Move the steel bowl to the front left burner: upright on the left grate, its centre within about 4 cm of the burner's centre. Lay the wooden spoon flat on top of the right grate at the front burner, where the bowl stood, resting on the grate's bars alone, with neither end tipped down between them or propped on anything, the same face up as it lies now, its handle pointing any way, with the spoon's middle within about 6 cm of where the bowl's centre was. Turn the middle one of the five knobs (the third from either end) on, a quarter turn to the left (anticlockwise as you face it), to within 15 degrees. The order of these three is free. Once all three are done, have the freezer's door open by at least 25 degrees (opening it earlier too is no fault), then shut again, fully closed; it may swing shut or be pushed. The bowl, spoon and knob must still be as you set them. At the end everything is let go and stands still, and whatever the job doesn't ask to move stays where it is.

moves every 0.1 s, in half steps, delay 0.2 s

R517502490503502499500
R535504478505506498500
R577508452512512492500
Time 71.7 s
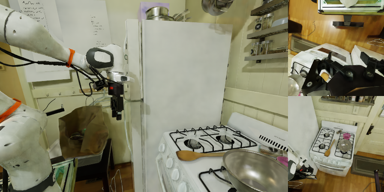C513 R465561380499597477454520587087e364474334

R614512429515518489500
R643514408519520486500
R655516398519522486500
R662516397519522486500
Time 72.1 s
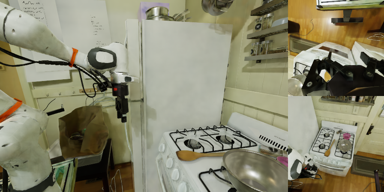C513 R474561374502599484461516591087e367473335

R668512399519522486500
R672512401518522488500
R674512401518522488500
R674512406521522487500
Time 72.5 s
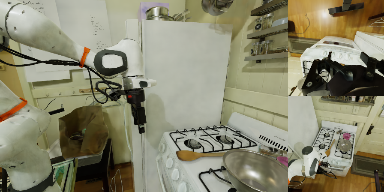C513 R499565357509599495476507597087e379471337

R676514407522524488500
R676514407522524488500
R678514405522524488500
R679514404521522485500
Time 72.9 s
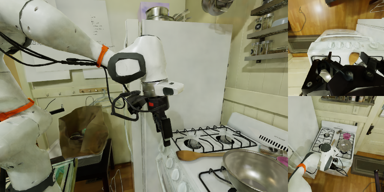C513 R518566344515599503487499599087e393470338

R682514403521522485500
R682514401521522485500
R685514400521522485500
R682514401520522484500
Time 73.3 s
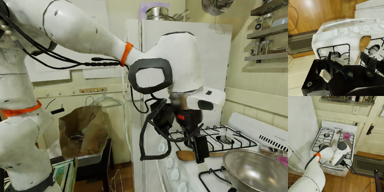C513 R543569328524596513501486599087e415473339

R679514404520520484500
R661512416518516488500
R642510429515514489500
R610506450514508493500
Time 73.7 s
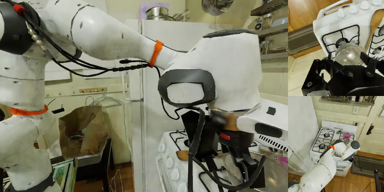C513 R566571314534592518513476596087e433481338

R585500468511504494500
R556494485509500495500
R536490496508498497500
R522488500507496499500
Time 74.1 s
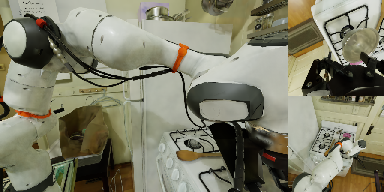C513 R578573306538590520517472594087e444489335

R514488504506496500500
R510488502504496500500
R510490502
R508494501
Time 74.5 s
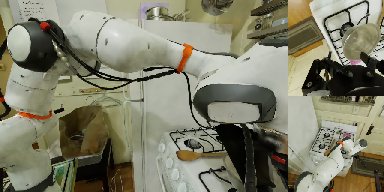C513 R580573306538590521517471594087e446491334

R506498500
hold
hold
hold
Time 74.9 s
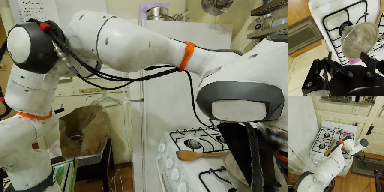C513 R581572307538590523516469594087e446492334

hold
hold
hold
R503512503501502498460
R508526506502502496460
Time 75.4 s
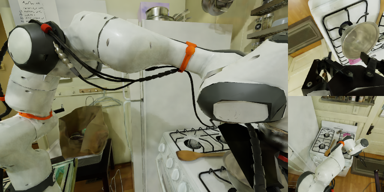C513 R581572307538590523515469594087e447492333

R519552512502502490461
R529574514501502487470
R531586513500504485480
R528586512497504486489
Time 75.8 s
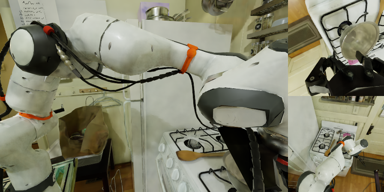C513 R584576309540588525514467593056e448494333

R520568508498504488500
R514548504498504490500
R507524499497502492500
R502508496496502494500
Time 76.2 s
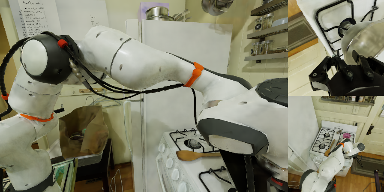C513 R588587311544586526513465593045e452497333

R498500495498502495500
R498498495498504495500
R495500496497504497500
R495500496497502497500
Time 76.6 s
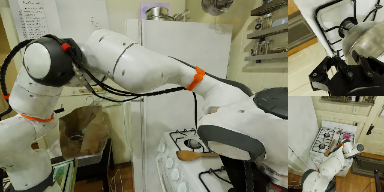C513 R589589311545585526513465593045e453499333

R494500500
R491500501
R491498501
R491496501
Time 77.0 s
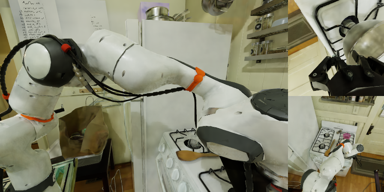C513 R589590311547585525513466593045e453498333

R493494501
R497494501
hold
hold
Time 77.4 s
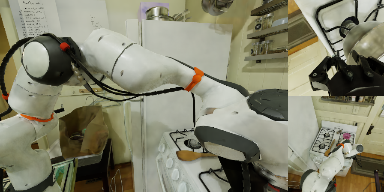C513 R588589311547585524513466593045e452498333

hold
hold
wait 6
R502502501500500500460
R502502501500500500460
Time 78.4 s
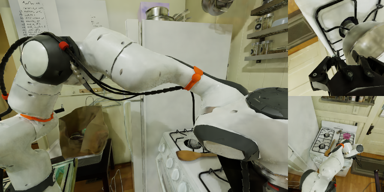C513 R588589311547585525513466593045e452497333

R502502501500500500460
R501502498500500500468
R501502498500500500477
R501502498500500500487
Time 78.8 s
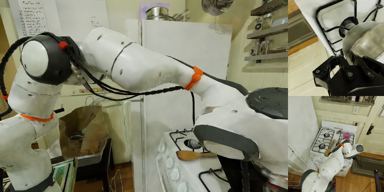C513 R588589311547585525513466593013e452497333

R501502498500500500490
R501502498500500500490
R501502498500500500490
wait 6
R501482498
R501462498
R500438506
R498416516
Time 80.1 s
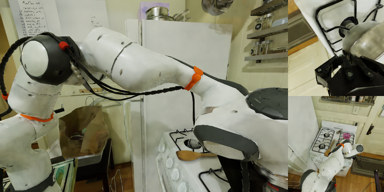C513 R588589311547585525513466593010e451497333

R490416554498496504490
R482426586498494506490
R474446634499492508490
R465466667498490510490
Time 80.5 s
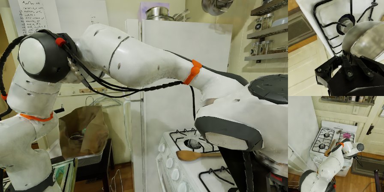C513 R589582313548584526510466593010e450496334

R457480686497490512490
R451482690497490512490
R451480683496490509490
R452478677495490507490
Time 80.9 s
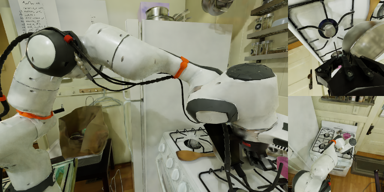C513 R587579341541586530503466594010e447492342

R456476672495492507490
R457476671496492505490
R460478663496492505490
R464478654494494504490
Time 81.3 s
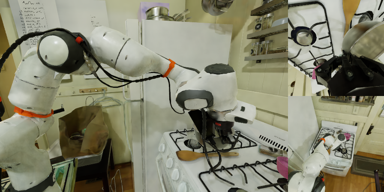C513 R582579369535588533496466594010e445491349

R469482626495496502490
R476484603495498502490
R485494561
R494506530
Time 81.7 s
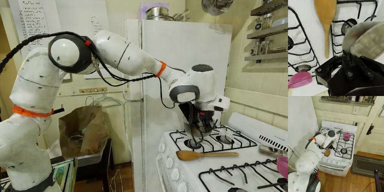C513 R578579391530589535490467594010e444490355

R501504509496506498491
R503502499496506498490
R502494501496506498490
R502488501497506497490
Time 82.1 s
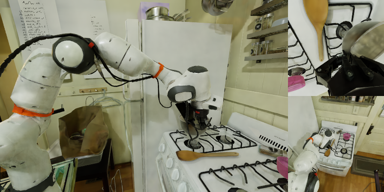C513 R577581395529589535489467594010e444491357

R504484502497506497490
R502484501497506497490
R499486502498506499490
R496488505
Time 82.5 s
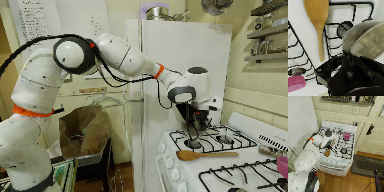C513 R577582395530589534490468594010e445491357

R494490504
R495492502
R496496500
R495500496
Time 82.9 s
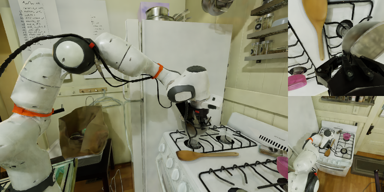C513 R577580395531589533492468594010e444491357

R495504496
R495504496
R497502497
hold
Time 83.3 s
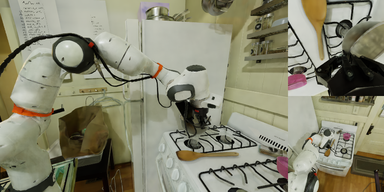C513 R577580395531589533492468594010e444490357

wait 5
R499516502
R498530499
R498542499
R502548501503500499490
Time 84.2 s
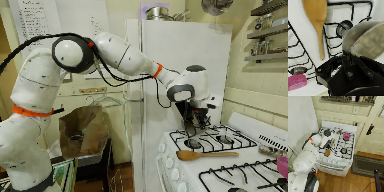C513 R576580395531589533492468595010e444490357

R507540505
R510532506
R511522509506498496490
R513516510506498496490
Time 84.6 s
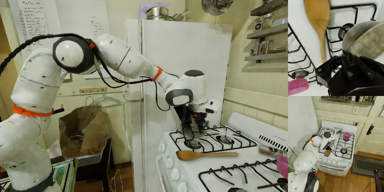C513 R575586394530590531494469595010e444491357

R513512510506498496534
R514510508506498496534
R514508508505498498534
R511510509505498498524
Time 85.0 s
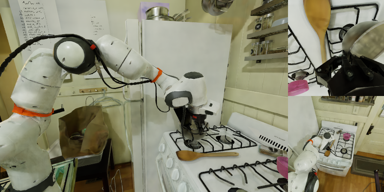C513 R575587394531590531494469595020e444491357

R511510509505498498516
R511510509505498498507
R510512506
R510512502
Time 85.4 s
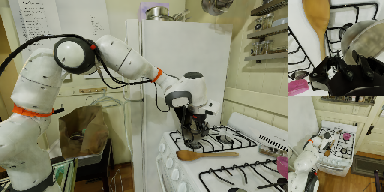C513 R575587395531589532493469595044e444491357

R509508499
R509502499
R508498501
R506496502
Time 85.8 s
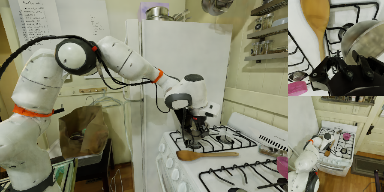C513 R576589395531589533493467594044e445492357

R503496503
hold
hold
hold
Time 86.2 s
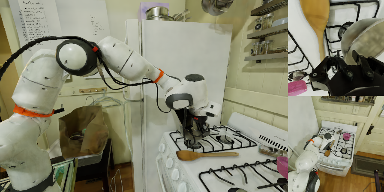C513 R577588395532589533492467594044e446492357

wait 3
R492486494
R486470488
R475442477
R463416465
R458416445498500506500
R453428431494500510500
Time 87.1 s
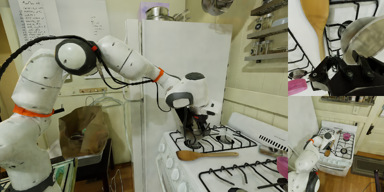C513 R577585394533588534492467594044e445491356

R454460403488504514500
R460486383482506518500
R465510386479508519500
R471524399479508519500
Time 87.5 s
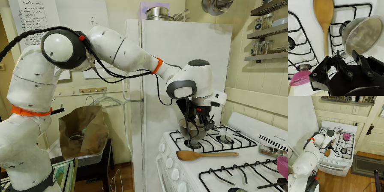C513 R575575386530589533493468594044e441487353

R478542434483508515500
R484558465486506512500
R490576494490506509500
R492590510492506508500
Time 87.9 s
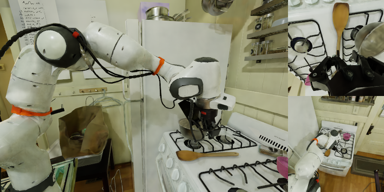C513 R572579372524594525497475597044e441487351

R496578514492506503500
R498560514494504500500
R499534508494504498500
R497514501494504498500
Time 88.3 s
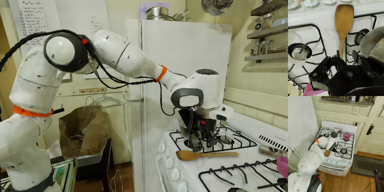C513 R572589374521595524498476597044e444490352

R495502496496506498500
R495498496496506498500
R495498496496506498500
R495498496496504498500
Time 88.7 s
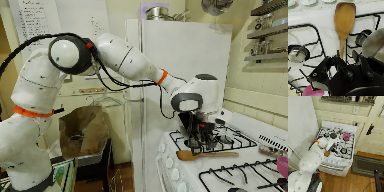C513 R572593375521595524498476597044e446492353

R493498495
R491498496
R491498496
R491496496
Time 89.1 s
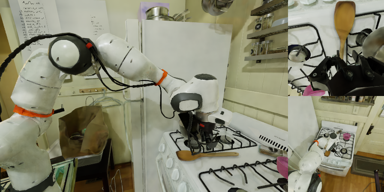C513 R572593375522595523499477597044e446492353

R493496495
R495496496
R497498497
hold
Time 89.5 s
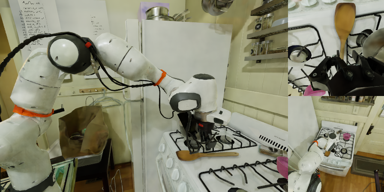C513 R571592374522595522500478597044e445491353

hold
hold
hold
hold
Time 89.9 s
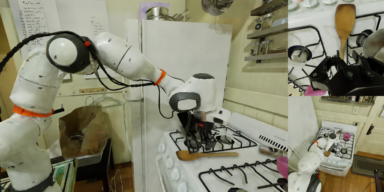C513 R571592374522595522500478597044e445491353

hold
R505520504
R506538507
R508558512498502499500
R511572515
R513570516
R514562514
R514550514
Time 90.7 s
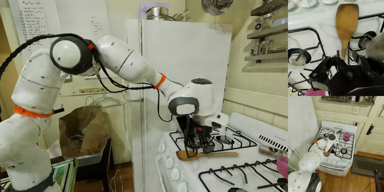C513 R571600375522595520500479598044e447493354

R514542512
R514534512
R514528512
R514520512504502500500
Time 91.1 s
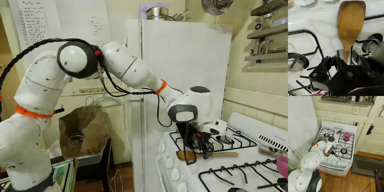C513 R571606376522596519500481598044e449495356

R514514512506502500500
R515508511507502499500
R515506511507502499500
R515506511507502499500
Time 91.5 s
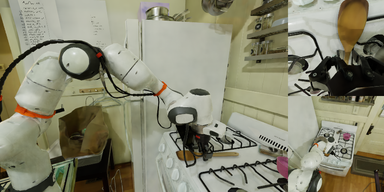C513 R571608376522596519500481598044e450496356

R513506510507502499500
R514506508
R513506505
R511504500
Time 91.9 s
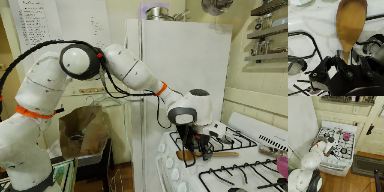C513 R571608377522595520501479598044e450496356

R507502499
hold
hold
hold
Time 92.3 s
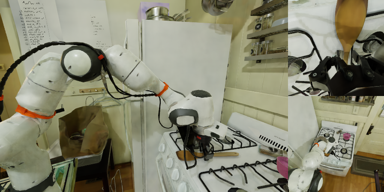C513 R573609377523595522501478597044e451497355

R497502501
R497500501
R497502501
R497502501
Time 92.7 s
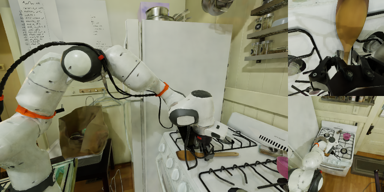C513 R573609377523595522501478597044e451497355

R497502501
R497500501
R497500501
R497500501499500502460
R497502501499500502460
R496502500499500502460
R496502500499500502468
R496500500499500502478
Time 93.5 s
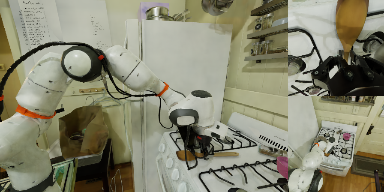C513 R573609377523595522501478597022e451497355

R496500500499500502478
R496500500499500502478
hold
hold
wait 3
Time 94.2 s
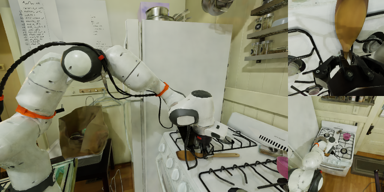C513 R573609377522595522500478597022e451498355

hold
R500482496
R499464493
R501430487
R503396482
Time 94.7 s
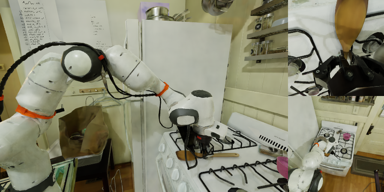C513 R572609377521595522500478597022e451497355

R509388469499498497490
R509394458499494497490
R512426425499480497490
R518454395500468496490
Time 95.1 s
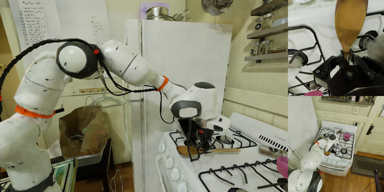C513 R573599376520595522499478597022e449495354

R527474357500452496490
R536482337502444494490
R542484342504444495490
R549486358505446493490
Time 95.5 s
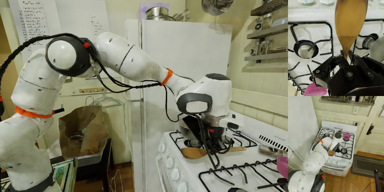C513 R573593358515596524481479596022e449494347

R547496392505454493490
R547506420505462493490
R543524455503474493490
R538536477503484493490
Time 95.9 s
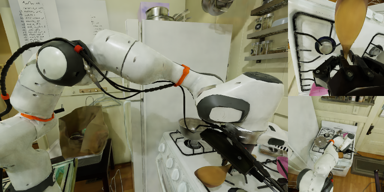C513 R574592339508596528462477590022e454499338

R532534492501490492490
R526526496501494492490
R526514494501496492490
R528508490502498490490
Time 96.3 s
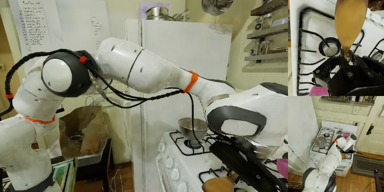C513 R576599336505595529455476586022e458505335

R529500488500500489490
R528498490500500489490
R528496490500500489490
R528496490500500489490
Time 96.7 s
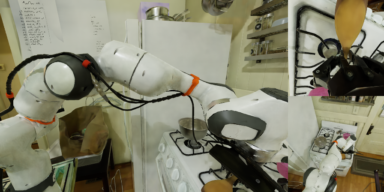C513 R576601336504595530454476585022e459506335

R528496490500500489490
R524496490502500490490
R516494492500500494490
R509494495
R503496499
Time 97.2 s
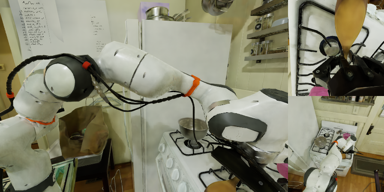C513 R579601335508595530453477585022e459507335

hold
hold
hold
hold
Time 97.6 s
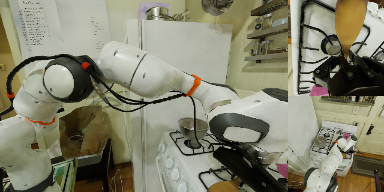C513 R580600335509595530453478585022e459507334

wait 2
R498504499
R498504499500500500520
R498504499500500500520
R498502499500500500520
R498502499500500500513
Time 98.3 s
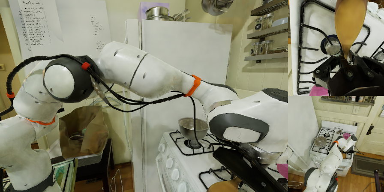C513 R580601335509595530453477585029e459507334

hold
hold
hold
hold
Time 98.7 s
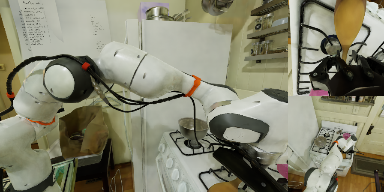C513 R580601335509595530453477585042e459507334

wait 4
R498480499
R500462500
R495436502498502499500
R489414506
R467422517492508499514
R441438527486514498514
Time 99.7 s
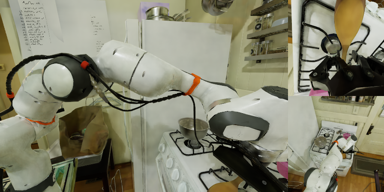C513 R580598335511595530452478585042e458505334

R413468542477522497511
R394488551473528493500
R369502560470532490500
R352506564466536488500
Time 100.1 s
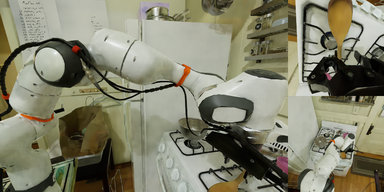C513 R577590337516596523456486589056e451497338

R336506566465538485500
R331502568466540483500
R333506569471538481500
R338510567476536479500
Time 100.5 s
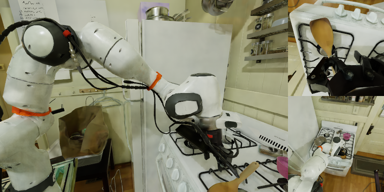C513 R562593347524597501470507595056e437484347

R346528563488530476500
R353542560498524473500
R373558551515514474500
R392566541526506474500
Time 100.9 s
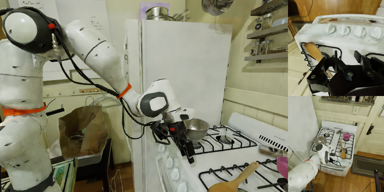C513 R539598359535592482487524596056e422476350

R420558530530502480500
R440550518527500483500
R466538514520502489500
R486534512515502491500
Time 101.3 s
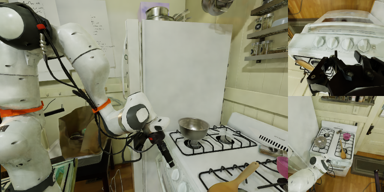C513 R526607364545589491489515598056e419475349

R504536510511504494500
R525536508507504494500
R546544504502504494500
R561554504502504494500
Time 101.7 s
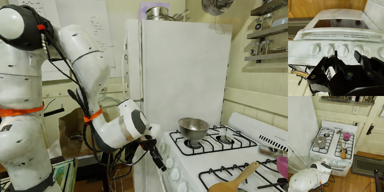C513 R519613366548588500487507599056e423477350

R565554501502506494500
R565552495502506496500
R561544495502506496500
R557536498500506494500
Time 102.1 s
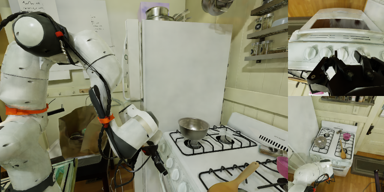C513 R522619367548588501486507599056e431480351

R549522497500506494500
R542510498500506494500
R536500496500506494500
R532496496500506494500
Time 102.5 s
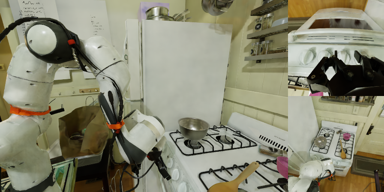C513 R525625367547588501487506599056e437484350

R530494495500506494500
R529494497500504494500
R526496496500504494500
R517500496
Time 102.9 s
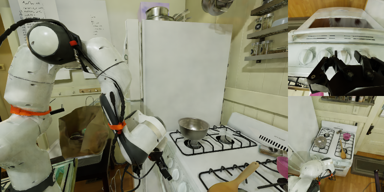C513 R527625367548588501488506599056e438485350

R508502497
hold
hold
hold
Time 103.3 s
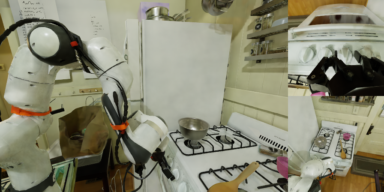C513 R529625366550587500490506599056e439485349

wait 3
R499498497
R497498497
R497498497498500499460
R499498497498500499460
R498498499498500499460
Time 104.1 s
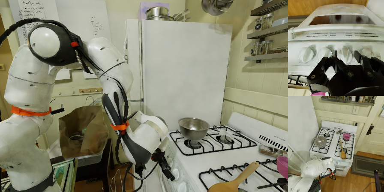C513 R529625366550587500489506599053e439485349

R498498499500500500460
R496498500500500500466
R496498500500500500475
R496498498499500502481
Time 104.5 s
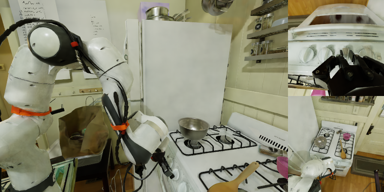C513 R530625366550587500489506599022e439485349

R496498498499500502481
R496498498499500502481
R496498498
R496498498
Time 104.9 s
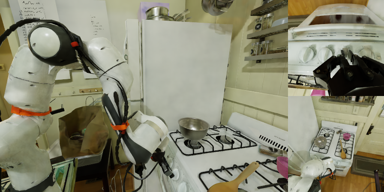C513 R529625366550586500489506599019e439485349

hold
hold
R496498498492494499490
R497498497482490497490
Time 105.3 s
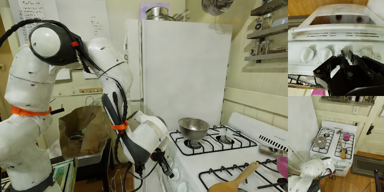C513 R529625366550587499490507599019e439485351

R499498497469486496490
R499498497462482493490
R500498496452478491490
R500498496446476490490
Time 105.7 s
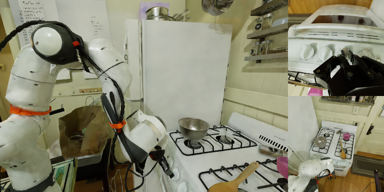C513 R529625366551586494484517597018e437485354

R500498496441474491490
R500498496437472489490
R499498497437472489490
R499496497437472489490
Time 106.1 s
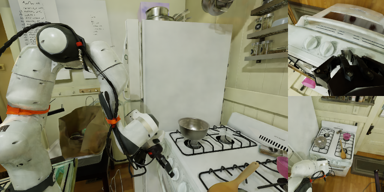C513 R529625366555581480474539588018e434484360

R501496498439472490490
R501498498441472491490
R505500498441472491485
R507500499439472490486
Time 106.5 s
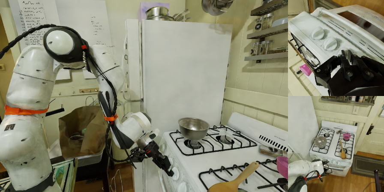C513 R529624365563570466465564568015e431484365

R507500499437470489486
R509500499436468488487
R509500499436468486490
R509502499438468487490
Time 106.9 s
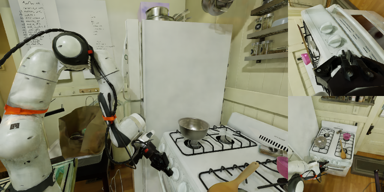C513 R529623365571554455460583538013e431486372

R510502502444470488490
R510502502448472489490
R510502502454476490490
R510502502459478489490
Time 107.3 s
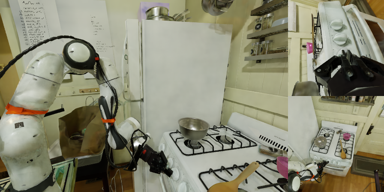C513 R529623365579538452460592507012e431490380

R510504502473484493490
R508504501483488493490
R508504501493492495540
R508504501495494496540
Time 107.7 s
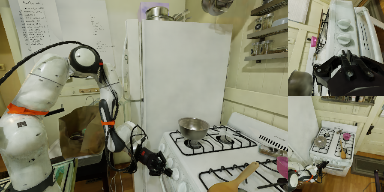C513 R529623365583529453462592490012e431493384

R508504501497494497540
R511504511500494496533
R513506516502494496524
R511506515503496497515
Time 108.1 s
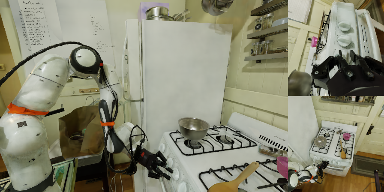C513 R529623363584527452463592487036e431494384

R510506513503498497506
R507504509
R507504505
R504504502
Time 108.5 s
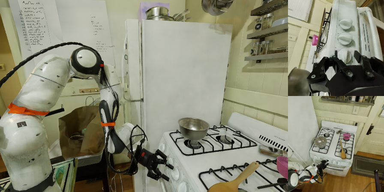C513 R529623364585526454464592486055e432494385

hold
hold
hold
hold
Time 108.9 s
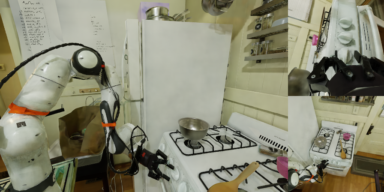C513 R530623365585526454465593487055e433495385

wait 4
R481492503
R463484506
R437462517507502503527
R412438524516506504527
R400402536531514509524
R396376547546520515515
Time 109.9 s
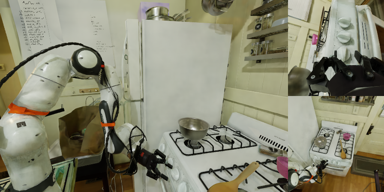C513 R526623367585528455464593488067e429491382

R393362553556522521506
R394356556561522525500
R393358555562522528500
R390364556564520529500
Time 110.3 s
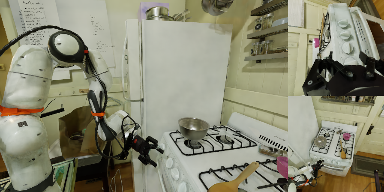C513 R518609374580539454462592510082e419480371

R388370560565518527500
R387374563565516525500
R386374571566514523500
R383374579567512521500
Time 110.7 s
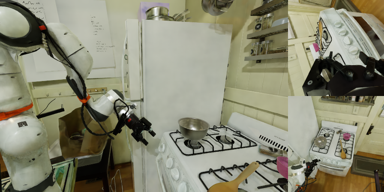C513 R505586384568561461457578546082e398470344

R381374587566508519500
R383374588563506515500
R383378588558506511500
R384380590555504508500
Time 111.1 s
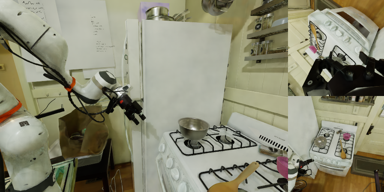C513 R493566397562576478458555572082e384472325

R386384596552504505500
R390384602550504499500
R392386607547504496500
R395388610544504493500
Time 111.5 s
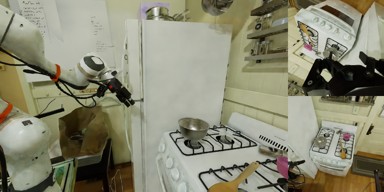C513 R480549409562578496460536584082e377476313

R399390612542504492500
R401392612541502491500
R407400609538502492500
R414406603535500493500
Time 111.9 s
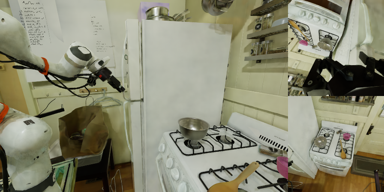C513 R467531424568572512464520591082e372479308

R434422590530500495500
R453436580525500497500
R491458568519498501500
R527474561514498504500
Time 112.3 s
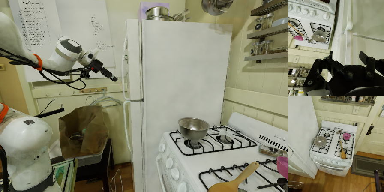C513 R455515438575563523466506594082e370479309

R559488551509498504500
R579494544506498502500
R575498538
R561498534
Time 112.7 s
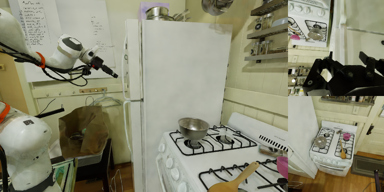C513 R460512443575561525467501594082e371477314

R538496529
R520494526501494503500
R509492521502494501500
R503492519502494501500
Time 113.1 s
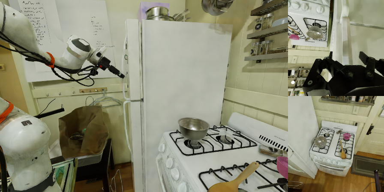C513 R467513445575562525468501595082e373475318

R502494516502494501500
R502494516502494501500
R503496514499494502500
R502498510
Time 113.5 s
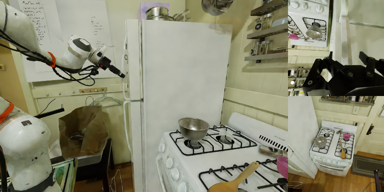C513 R467513446575562525468500595082e373475319

R500500506
R497502503
R495502502
R493502501
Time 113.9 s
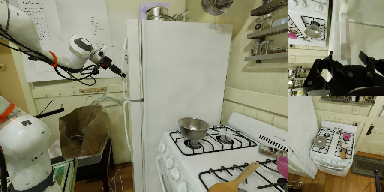C513 R469512447574562526466501594082e374474320

R494502500
R494502500
R496502498
R496502498
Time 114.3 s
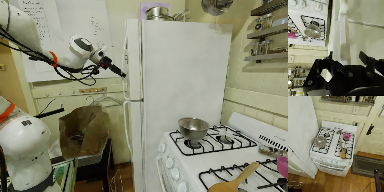C513 R468512448574562527465501594082e374474320

hold
hold
hold
R499500491
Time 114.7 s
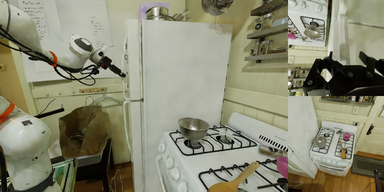C513 R468512448573562527465500594082e375474320

R499500487
R499500487
R499500487
R498500488501500498460
R496502490501500498460
R496504490501500498460
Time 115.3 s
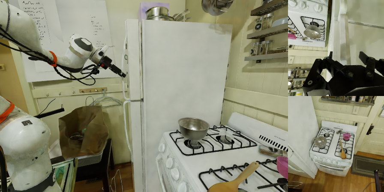C513 R468512447573562527465500594081e374474319

R497504492500500500460
R498504495500500500460
R499502497500500500460
R500502500500500500460
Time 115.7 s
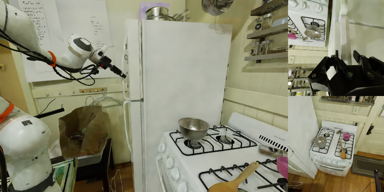C513 R468512446573562527465500594041e374475318

R503500499500502500468
R503500499500502500469
R503500499500502500469
hold
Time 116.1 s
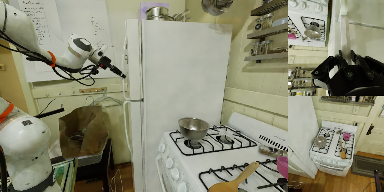C513 R467512446573562528465500594031e374475318

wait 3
R494500498
R486500498500504500490
R464500498500508500490
R442500498500512500490
R405500499500518500490
R378500501500522500490
R352500506500526500490
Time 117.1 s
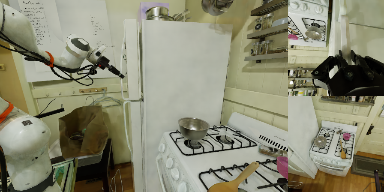C513 R463512446574562525468500595031e372475318

R339500511500528500490
R334498519499530502490
R331498525499530502490
R335498533498532504490
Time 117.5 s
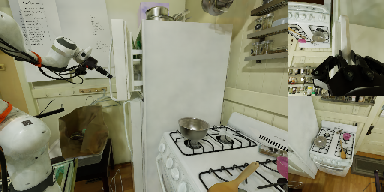C513 R443512447577561516479500598031e368476318

R339498537498532504490
R345498544498534506490
R350498548498534506490
R359498552499532508490
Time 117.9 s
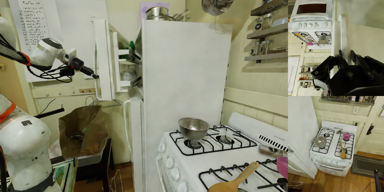C513 R418512451580560507492500600031e366475326

R367498553499532508490
R388498551499528508490
R403498546499526508490
R431500536499520508490
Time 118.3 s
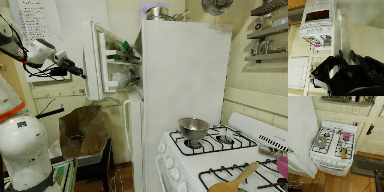C513 R397511457581559497504500600031e370472344

R451500529500518511490
R470500520500512511490
R483500515501510509490
R491500511502506505490
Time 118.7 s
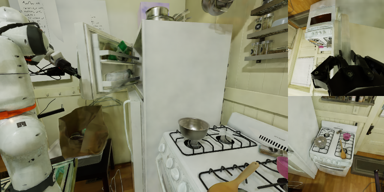C513 R387511462579560489513501599031e381472362

R494500510
R494500510
R494500510
R494500510
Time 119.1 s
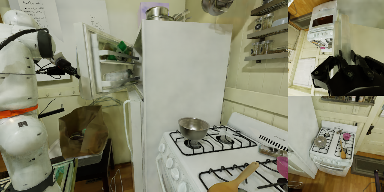C513 R386511462578561488514502599031e384473366

R496500509
R499500508
R501500507
R501500507
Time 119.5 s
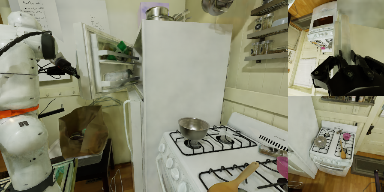C513 R385511463577562487516501599031e385474368

R504498506
R504498506
R504498506
R504498506
R504498506
R504498506
R504498506
R504498506502498501529
R504498506502498501529
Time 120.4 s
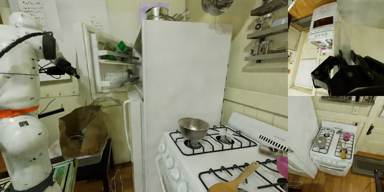C513 R385511463577562487516501599031e385474369

R504500506502498501529
R502500501498498499521
R500500496498498499512
R498498495
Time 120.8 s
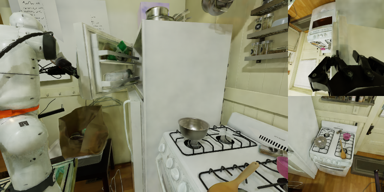C513 R386511464577562488516499599052e385474369

R498498495
R498498495
R498498495
R498498495
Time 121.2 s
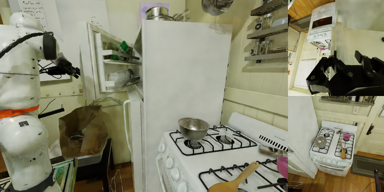C513 R386512464577562488516499599060e385474369

R499498493
R500498494
R502500494
R495490496498500499527
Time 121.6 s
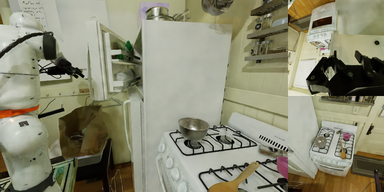C513 R385511464577562488515500599060e385474369

R488482497498502499527
R476466501498502499525
R466452503499502502515
R466456508498502504506
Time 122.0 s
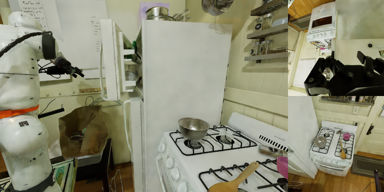C513 R385509463578561489515500599081e385474369

R472466510
R486482514496504505500
R495496513497504503500
R497502512497504503500
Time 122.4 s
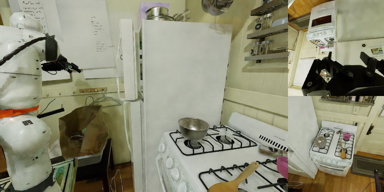C513 R380503463578561490514499599087e384475371

R499504508495504502500
R498502506
R498500506
R498502506
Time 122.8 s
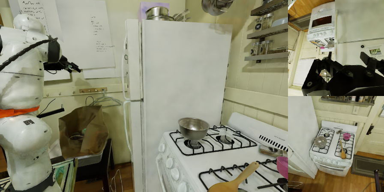C513 R380503464578562489514499599087e385475373

R498504506
hold
hold
hold
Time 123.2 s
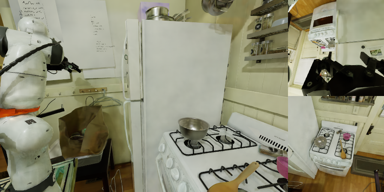C513 R380503465577562487515502599087e385477376

R500496496
R500496496
R502498496
R502498496
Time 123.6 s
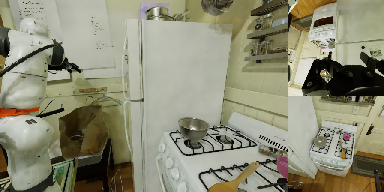C513 R380503465577563487515502599087e385477377

R502498496
R502498496
hold
hold
hold
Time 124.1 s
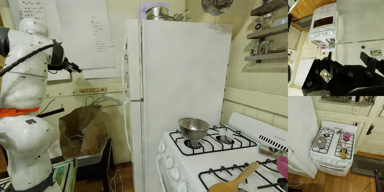C513 R379503465577563487515501599087e385477377

hold
R503504499
R503504499
R503504499
hold
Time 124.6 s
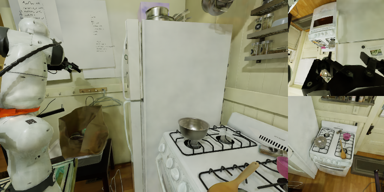C513 R379503464577562487515501599087e385477377

done
